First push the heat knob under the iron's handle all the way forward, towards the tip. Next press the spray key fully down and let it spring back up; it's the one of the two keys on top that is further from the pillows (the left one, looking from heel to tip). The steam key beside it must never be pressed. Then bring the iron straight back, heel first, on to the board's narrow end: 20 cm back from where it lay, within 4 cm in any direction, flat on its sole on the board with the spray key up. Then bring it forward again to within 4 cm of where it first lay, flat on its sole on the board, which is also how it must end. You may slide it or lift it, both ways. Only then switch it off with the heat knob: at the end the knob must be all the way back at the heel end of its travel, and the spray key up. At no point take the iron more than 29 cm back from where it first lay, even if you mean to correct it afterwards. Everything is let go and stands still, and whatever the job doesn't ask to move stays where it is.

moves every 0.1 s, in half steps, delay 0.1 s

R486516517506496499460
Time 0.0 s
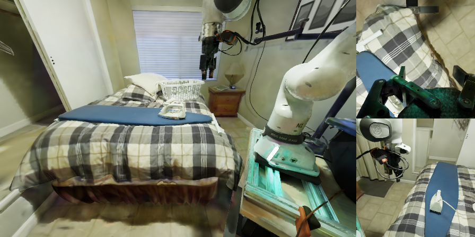C527 R535527401503600495444497417087e632441340

R473534533511492496460
R459550550519488494460
R450562559523484492460
R448566563523482492460
R447566566523482492460
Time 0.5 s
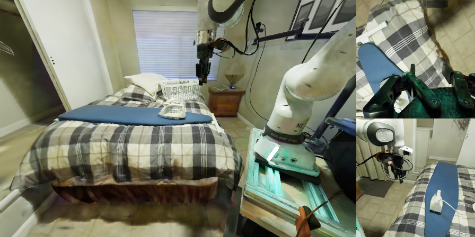C527 R530534407504600504449505414050e626439343

R448564567523484492460
R447560570525484491464
R446556571525486491474
R442554573526488493484
R440554574524488494494
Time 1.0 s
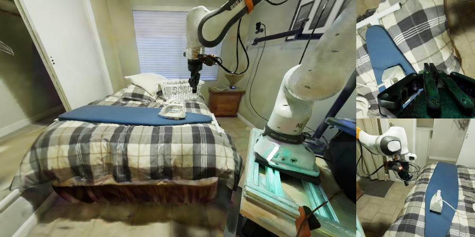C527 R521547417508598519460520411003e613437351

R439556575524488494500
R439556575524488494500
R439556575524488494500
R436558574524488494500
R434558575524488494500
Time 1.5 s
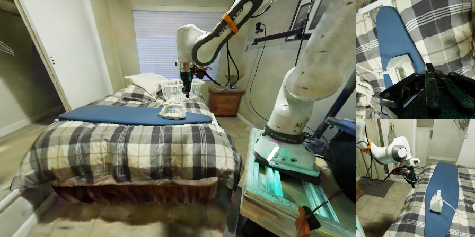C527 R513557429509594534470535411000e599438360

R433558573523488496500
R433560573523488496500
R433560573523488496500
R433560573523488496500
R431562574523486496500
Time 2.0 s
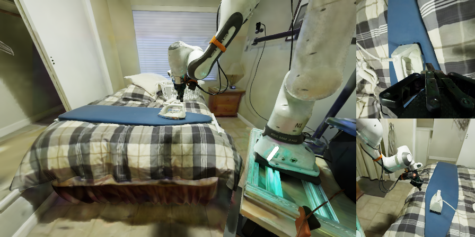C527 R503569441510586550482551416000e584443371

R430562575523486496500
R432558572521488497500
R444544556516492500500
R449536549514492501500
R453528544514492501500
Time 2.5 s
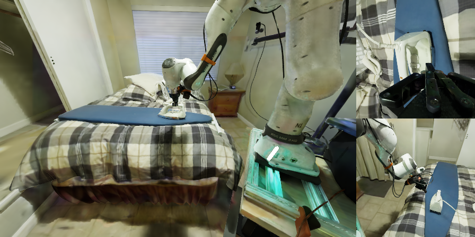C527 R495579450509580559489559420000e573450379

R456524540514492501500
R460522536513494502500
R465518533510496501500
R471514530510496501500
R474512528510496501500
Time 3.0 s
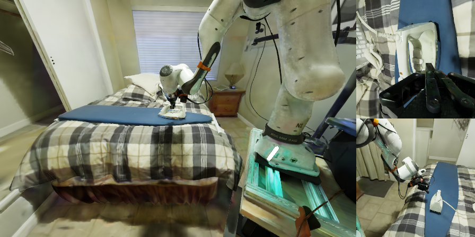C527 R490584455507577564494564424000e567455382

R475510525510496501500
R477510524508498502500
R476508522508498502500
R479504521508498502500
R484502516505498502500
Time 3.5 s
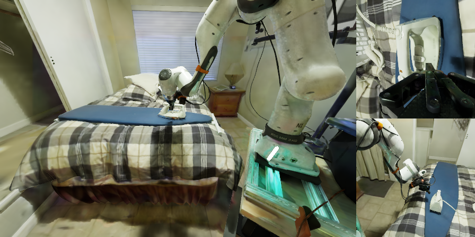C527 R488586457506575566496566425000e564457383

R487498514
R489496513
R489496513
R489496513
R491498509
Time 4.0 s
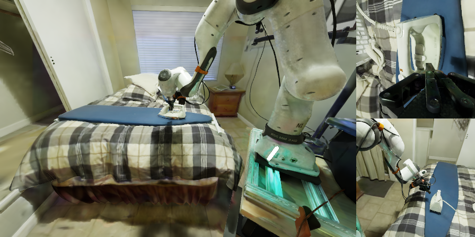C527 R487586458505574567496567426000e563458384

R494500506
R496502502
hold
hold
hold
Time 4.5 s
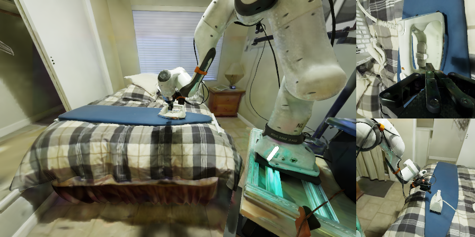C527 R486586459505573568496568427000e563459384

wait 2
R507510512504500500500
R514522526507498501500
R527540545512496500500
R534554554513496499500
R528548542509496500500
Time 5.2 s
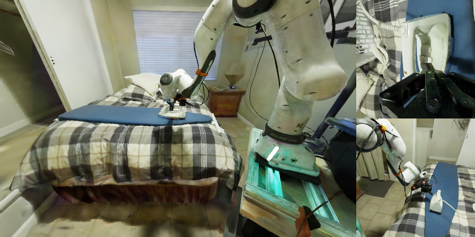C527 R490590465504569573497573431000e561461385

R523550542509496500500
R515550544509496500500
R508538535507496501500
R502542529
R496544525
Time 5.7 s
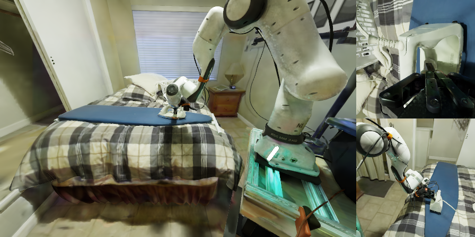C527 R495598472503564576499577436000e558466388

R494534517
R493528513
R494522506
R496516502
R498516501
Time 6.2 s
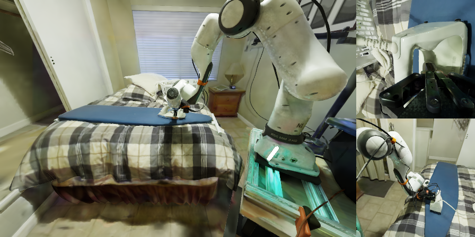C527 R494602475503563577499577437000e556469390

R497516499
R495514498
R490514499
R485512497
R479510495
R477508495
R476508493
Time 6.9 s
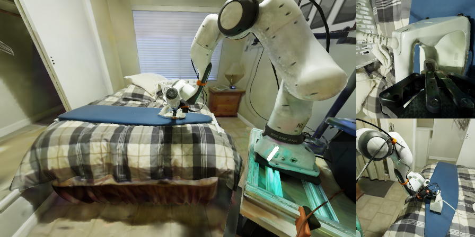C527 R492602475502563578499578437000e555470390

R477506492
R477506492
R476504493
R477504492
R484504493
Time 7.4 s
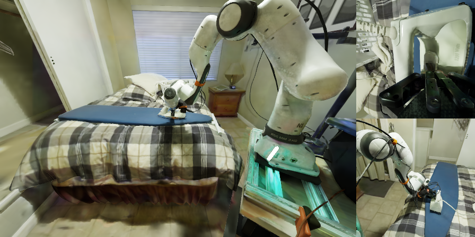C527 R489601476501563578497578437000e554471390

R489504492
R493504492
R493504492
R493504492
R493504492
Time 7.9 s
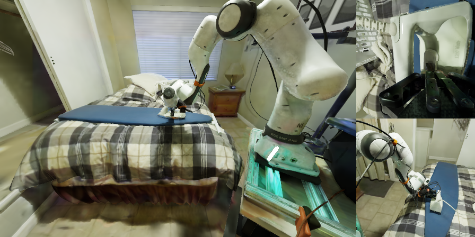C527 R488601476502564577498577436000e554472390

R493504492
R493504492
R494504494
R497504495
R500504496
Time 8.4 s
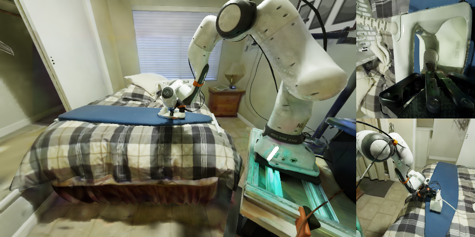C527 R487601475503564577499577436000e553472391

R501504497
R501504497
R502504499
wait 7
R508494493
R514486488
R511464466489500501500
R509444445476500502500
R500424445464500501500
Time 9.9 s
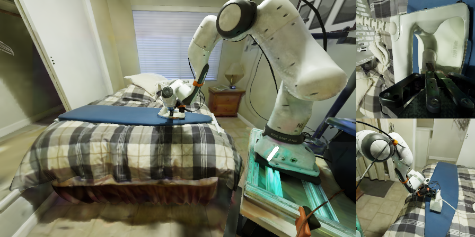C527 R486602473503566575499575434000e555471391

R497404461460498502500
R503396485458500503500
R510402497457500501500
R510410501457500501500
R504418503459498500500
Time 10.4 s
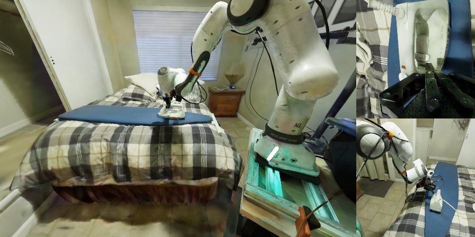C527 R480589466501585552497552415000e563464392

R498430508459498500500
R493440513460500497500
R488460525460500497500
R483480535461500496500
R484498536469500497500
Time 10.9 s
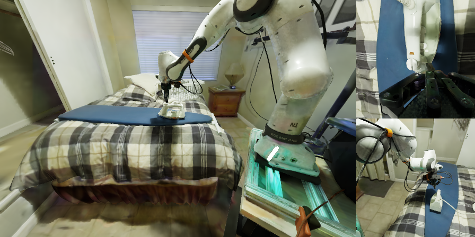C527 R476578467497597526497526403000e569463397

R484510536475500496500
R487514530479500495500
R490510524484500495500
R493504520485500494500
R497500520488502495500
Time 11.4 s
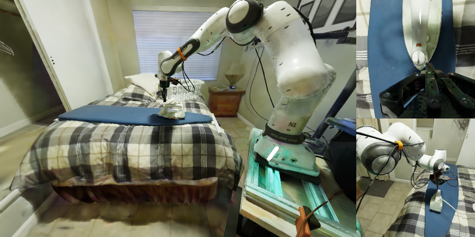C527 R471579472495599511498511401000e568471405

R499498519488502495500
R501498518488502495500
R503498514490500494500
R508498510493500492500
R510498506496500493500
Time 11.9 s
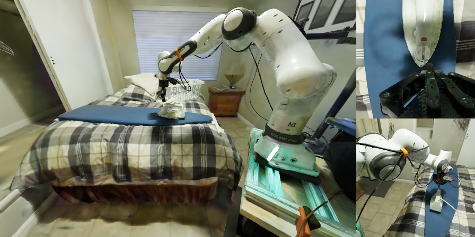C527 R468580475493600504497504400000e566477408

R513496502498500492500
R515494499498500492500
R517492498500500491500
R518492499500500491500
R515492499501500493500
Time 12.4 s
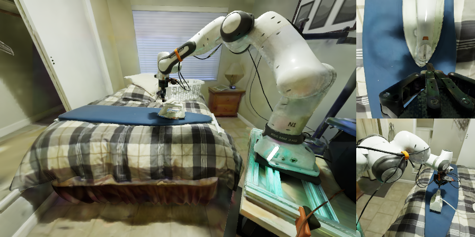C527 R468581475494600502497502400000e565478409

R511494499
R507494501
R504496500
R505496502
R505496502
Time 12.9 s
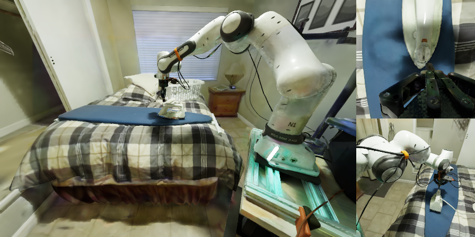C527 R469580475496600502498502400000e565478409

R505496502
R505498502
R504498500
R504500498
R504502498
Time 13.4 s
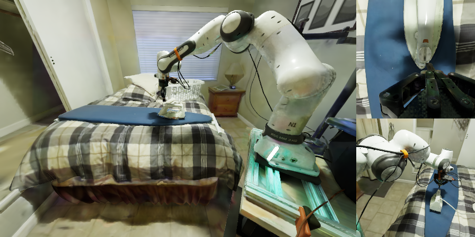C527 R469580475497600503498503400000e565478409

R503502496
R503502496
R503502496
hold
hold
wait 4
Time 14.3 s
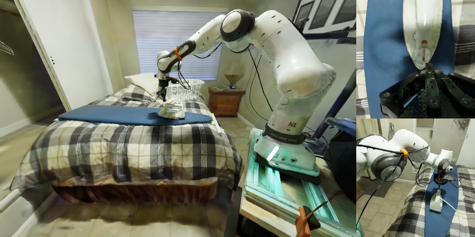C527 R470580475497600503498503400000e565478408

hold
R500508500
R500514500499502498500
R501524497
R503530496496502497500
R498528496
R496530497
R495528498
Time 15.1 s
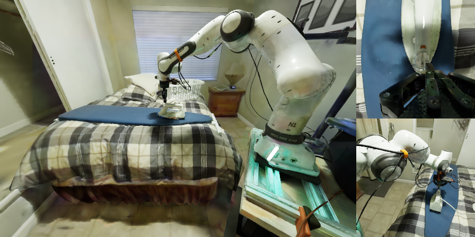C527 R472582474499600502498502400000e565478409

R493530499497502499500
R491530500
R490530499
R490532499497502499500
R490530499
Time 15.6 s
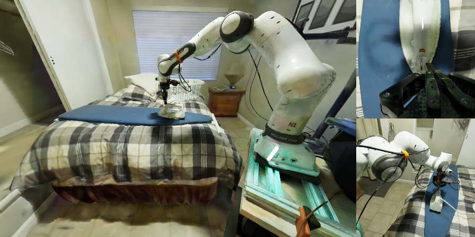C527 R473585473500600501498501400000e565479409

R489530501
R489528501
R489526501
R489524501
R489524501
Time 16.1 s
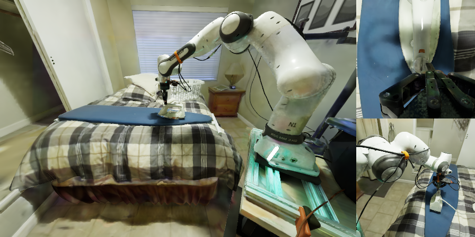C527 R473585473500600500498500400000e565479409

R488522502
R489516504
R490512503
R494512501
R496512502
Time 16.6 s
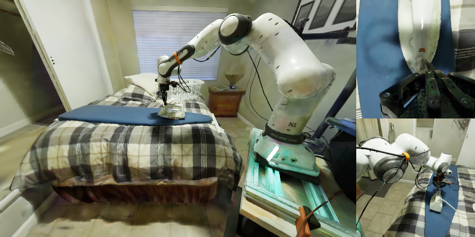C527 R472587473500600500497500400000e564480409

R496512502
R498512501
R498512501
R500512500
R500510500
R500510500
R500510500
R500510500
R500510500
R499490498
R499468498
R500448496
R502428495
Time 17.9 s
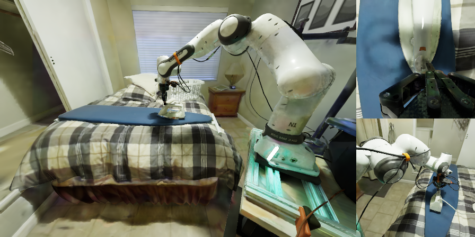C527 R471586474500600500497500400000e564480409

R511424494
R521426493
R546440493
R571454495
R589472499496498502540
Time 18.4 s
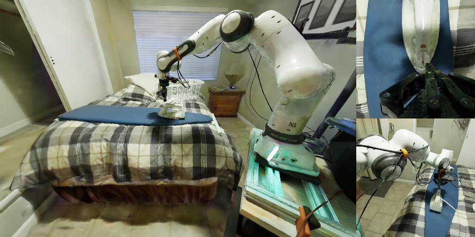C527 R473579475501600501496501400000e565477408

R596484500497498504540
R579500498498496505540
R564512492500494504540
R542522486500494504538
R525524484500494504529
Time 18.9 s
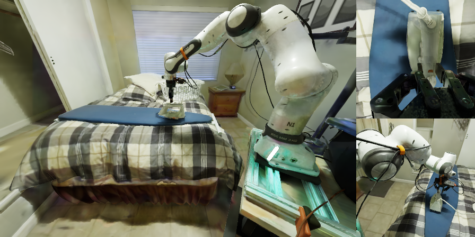C527 R485583478501600500494500400035e571473409

R517520486500494504520
R510506490500494504511
R506504494500494504500
R505504497502494504500
R504506498502494504500
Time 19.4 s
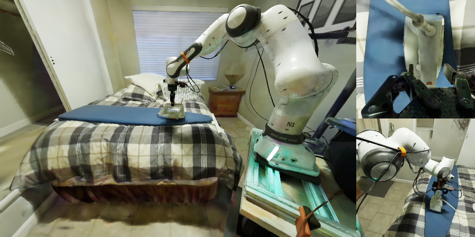C527 R488589476501600499494499400060e572473410

R502506499502494504500
R503506501502494504500
R501506502502494504500
R501502502502494504500
R501496502504494503500
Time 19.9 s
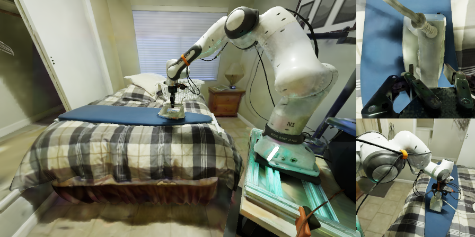C527 R488592476501600499494499400060e571474410

R501490502504494503500
R499486503504494503500
R501484502504494503500
R501484502504494503500
R503486501504494503500
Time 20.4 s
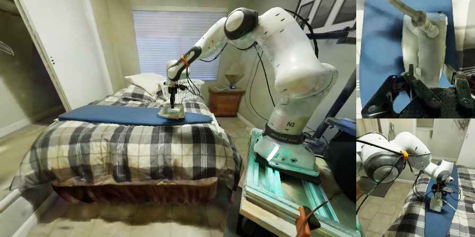C527 R488593476500600499494499400060e571475411

R504486500
R508488498
R508490498
R507494496
R505498497
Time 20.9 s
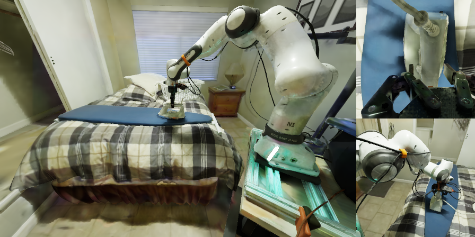C527 R488592476499600500497500400060e571473410

hold
hold
hold
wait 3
R496502502
R496502500
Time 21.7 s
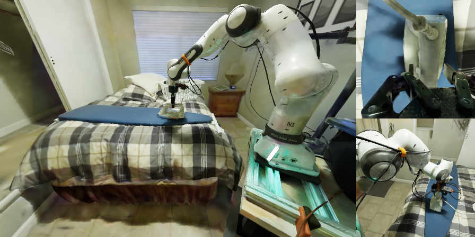C527 R488591476500600500497500400060e572472410

R496502500
R496502500498500501460
R496502500498500501460
R496502502498500501460
R496502502498500501460
R496502502498500501463
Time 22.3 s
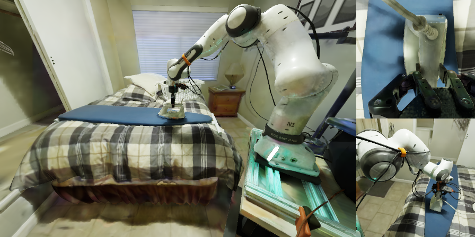C527 R488591476500600500497500400035e572472410

R496502500498500501466
R496502500500500500466
R496502500500500500466
R496502500
R496502500
R496502500
R496502500
R509492500
R520482498
R550476495
R579470493
R579470491
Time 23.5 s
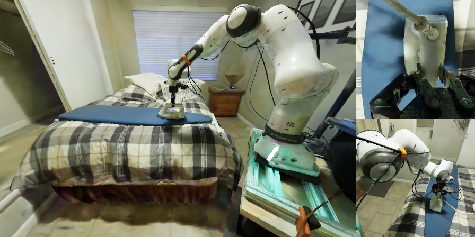C527 R490591476499600500497500400033e574471410

R600472486500500496490
R612476479
R616474475
R624474473
R632474471
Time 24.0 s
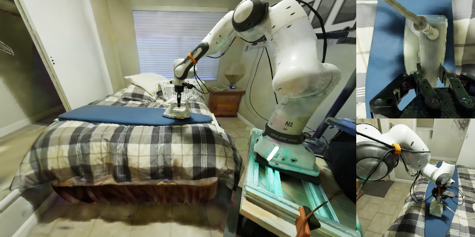C527 R502591477500600500498500400033e579467409

R629476470
R631476469501504497490
R631478469
R628478471
R624480473500504496490
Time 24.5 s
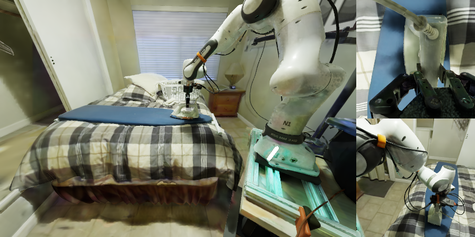C527 R520591476500600499499499400033e587460405

R615482473500504496490
R603482475
R581482476
R572486477
R565488478
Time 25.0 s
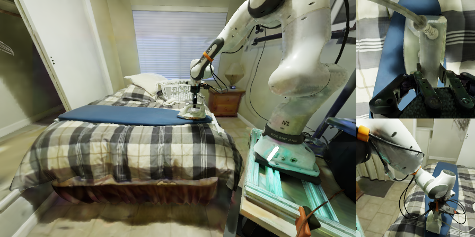C527 R533591475501600499499499400033e591456402

R560488481
R552494483
R545498487503504496490
R541498487503504496490
R537500489502504495490
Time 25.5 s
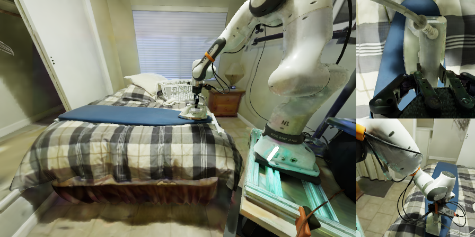C527 R536592475501600499499499400033e592455402

R532504492502504495490
R528506494502504495490
R527506494500504496490
R527506494500504496490
R527506494500504496490
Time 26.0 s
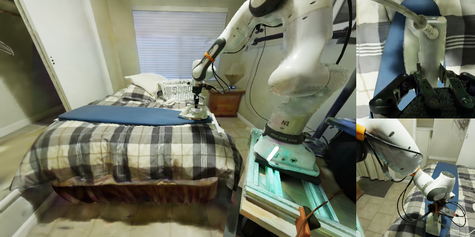C527 R536592475501600499499500400033e592455402

R527506494500504496490
R527506494500504496490
R527506494500504496490
R527506494
R527504494
R527504494
R527504494
R527504494
R527504494
R527504494
R527504494
R514490497500504500490
R504476498
R475468500501504502490
R446460502500504504490
R442460502500504504490
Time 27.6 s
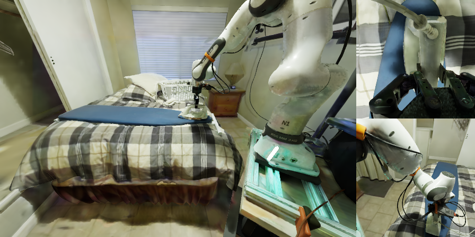C527 R536592475502600500499500400033e591455402

R418462504500506504490
R401466507500506504490
R390466512502506504490
R414466513502506504490
R413468516501506502490
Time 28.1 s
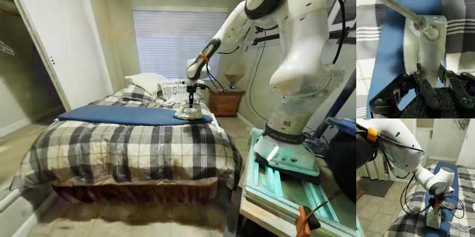C527 R521591474500600500499500400033e587458403

R410468520501506502490
R400470521
R412470519
R408472519
R406474520
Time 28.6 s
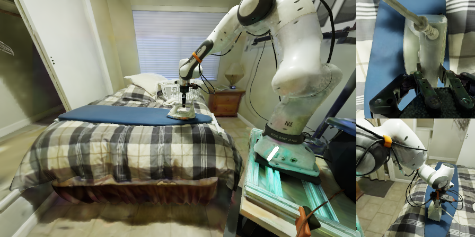C527 R509591475499600499499499400033e581463406

R400476521
R393480522
R389484522
R407488522
R424492519
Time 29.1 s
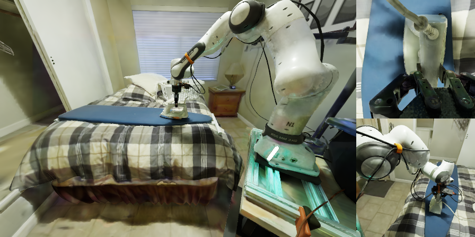C527 R493591476499600499499499400033e574469408

R445496516
R462500514
R472504511
R478504510
R485504506503504501540
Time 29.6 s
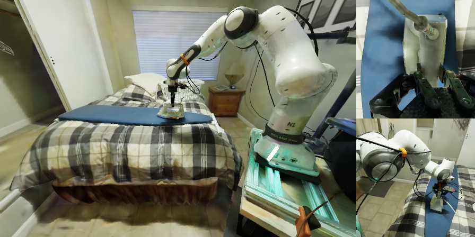C527 R487591477500600499499499400033e570474410

R492502502503504501540
R498498501503504501540
R502492499503504501533
R504468500503504501524
R504446500503504501515
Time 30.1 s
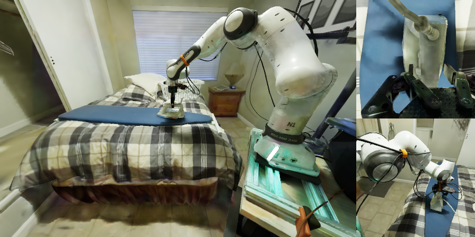C527 R488592477500600498498498400065e570474410

R509410500503504501506
R514380497
R515380482507504501500
R514390467512504500500
R508430441522504499500
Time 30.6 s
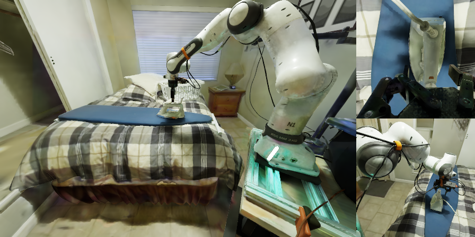C527 R488579479499600503498503400075e572469406

R508466423533504498500
R503494418542504497500
R506510419545502498500
R510516426547504499500
R511516437548504501500
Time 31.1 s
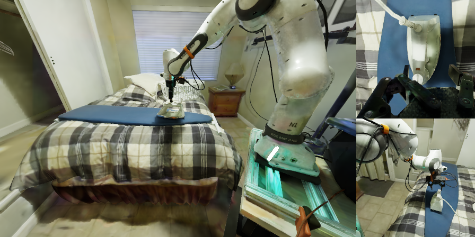C527 R485577469502597524499524403075e572460396

R510516447547504502500
R507516455546504504500
R508504468532504505500
R504504477528502505460
R502504487528502505460
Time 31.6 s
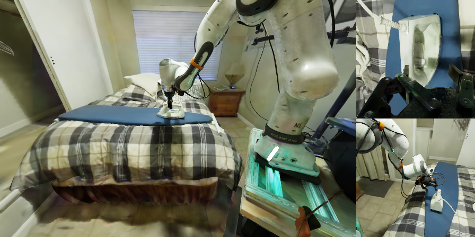C527 R485584462504586550500550414074e566458387

R500506491528502505460
R499506489519502506460
R497510490515502506460
R497508495516504505460
R499510498518504504466
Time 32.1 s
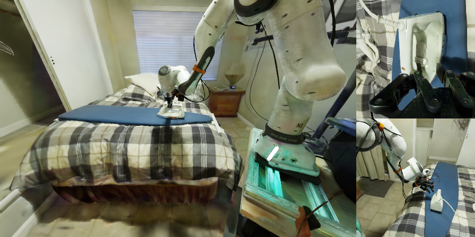C527 R484586461502578562500562422028e563459384

R498512496518504504476
R496512497519504501486
R496506497515504503500
R496500500511502503500
R495494503506502503500
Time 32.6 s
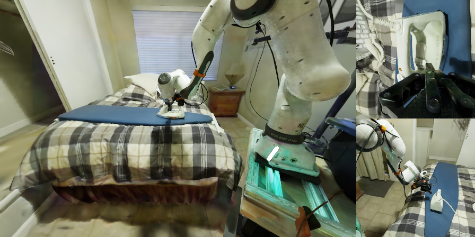C527 R484589460503572569500569428000e560461383

R496490505505502504500
R496490505504504503500
R495490503
R496492500
R496496497
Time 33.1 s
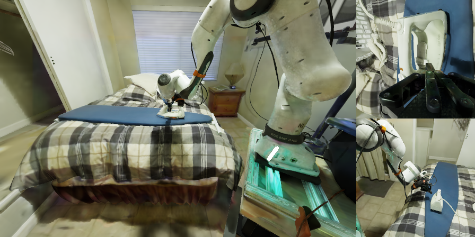C527 R484589461503571570499570429000e559461383

hold
hold
hold
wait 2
R500506512503498501500
R498512522
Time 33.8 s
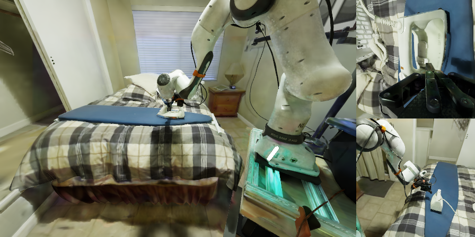C527 R483588461503570571498571430000e558462383

R496524539507498501500
R491536550507498501500
R487542555507496501500
R485544552507496501500
R483538544505496502500
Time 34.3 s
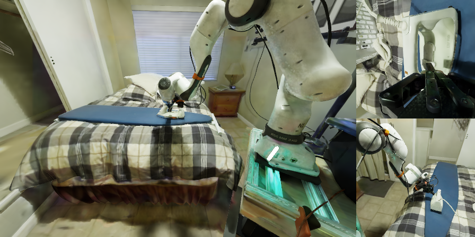C527 R484591468503566575499575434000e556465384

R483536535
R484530529
R486528524499496503500
R488526520
R490528515
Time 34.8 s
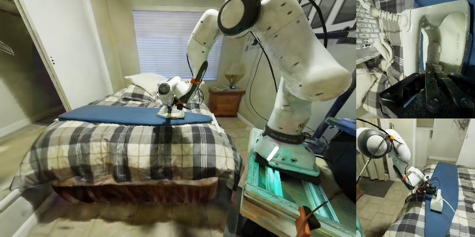C527 R483596474503564577500577436000e553470387

R490528510
R490530508
R491526505497496504500
R493522504497496504500
R493516504496496502500
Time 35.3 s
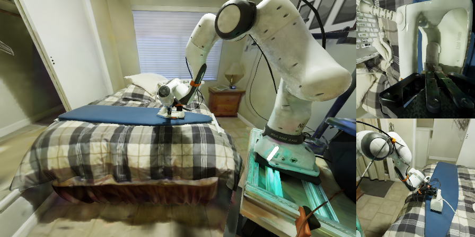C527 R483599475503563578500578437000e551473388

R494512501495496503500
R494510501495496503500
R494510501495496503500
R496510502
R498508501
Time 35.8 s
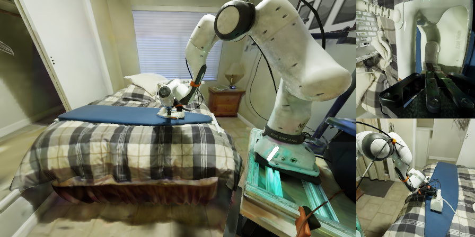C527 R482600475501564577500577436000e551473388

R498508501
R500508500
R500508500
R500506500
R500506500
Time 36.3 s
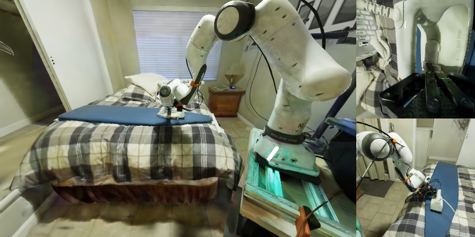C527 R482600475500564577500577436000e551473388

R500506500
R500506500
R500506500
R500506500
R500506500
R500506500
R504504500
R509504500
R521502500
R534502500
R545502498
R558502498
R571500495
R578500496499506498500
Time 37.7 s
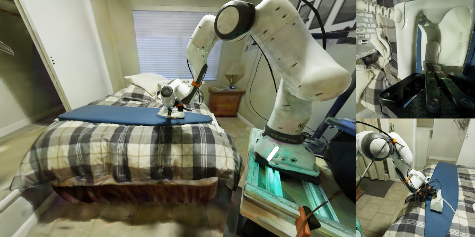C527 R483600476498564577501577436000e552472389

R579500495499506498500
R579498493499506498500
R571498493498506496500
R566498491498506496500
R561496491499506498500
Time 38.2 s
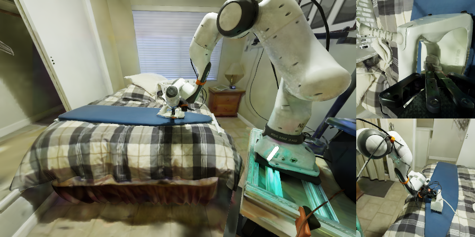C527 R489600476498564577501577436000e554470388

R557496491499506498500
R552490492499506498500
R551488488497506499500
R541478480497506499500
R534470470
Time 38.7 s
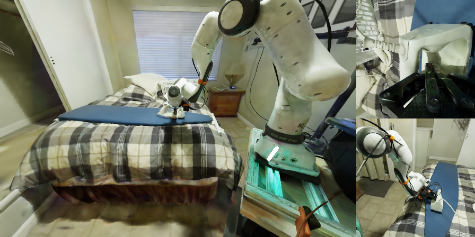C527 R493600477499564577501577436000e555469388

R515454453
R498436439496504500500
R474414419493504499500
R460400403490504499500
R454392395491502496540
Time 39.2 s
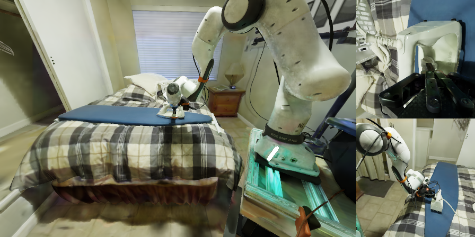C527 R490596471498567574499574433000e557465386

R457390393490502494540
R486416421493504492540
R512442448498504492540
R532466471500504491540
R540478481500504491540
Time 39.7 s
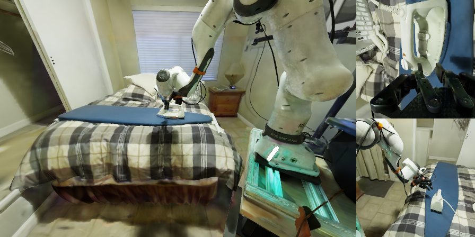C527 R478583458496571571498571429035e560459380

R537480484500504491540
R535476485500504491539
R526476486501504493529
R517478486501502497520
R508486489502500499511
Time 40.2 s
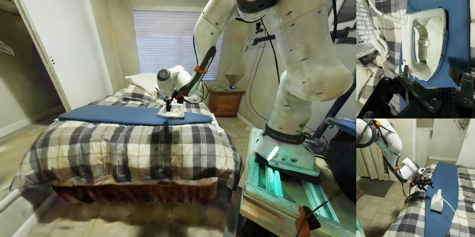C527 R482582457500571570500570429081e562457379

R502494492
hold
R496504502
R496506505
R496504505
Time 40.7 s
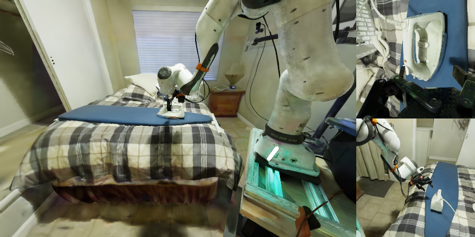C527 R484580455500571571500571429087e564456378

R496504505
R496504505
R496504505
R496504505
R496504505
R494504506
R494504506
R494502506
R494500506
R495500503
hold
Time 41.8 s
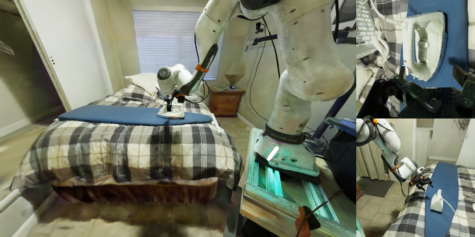C527 R483581456501571571500571429087e563456378

hold
hold
hold
hold
hold
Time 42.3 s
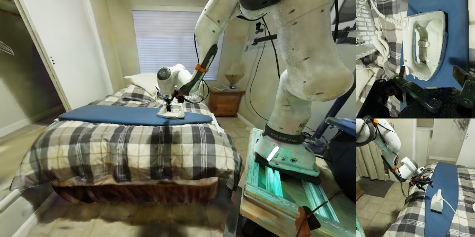C527 R483581456500571571500571429087e563456378

done
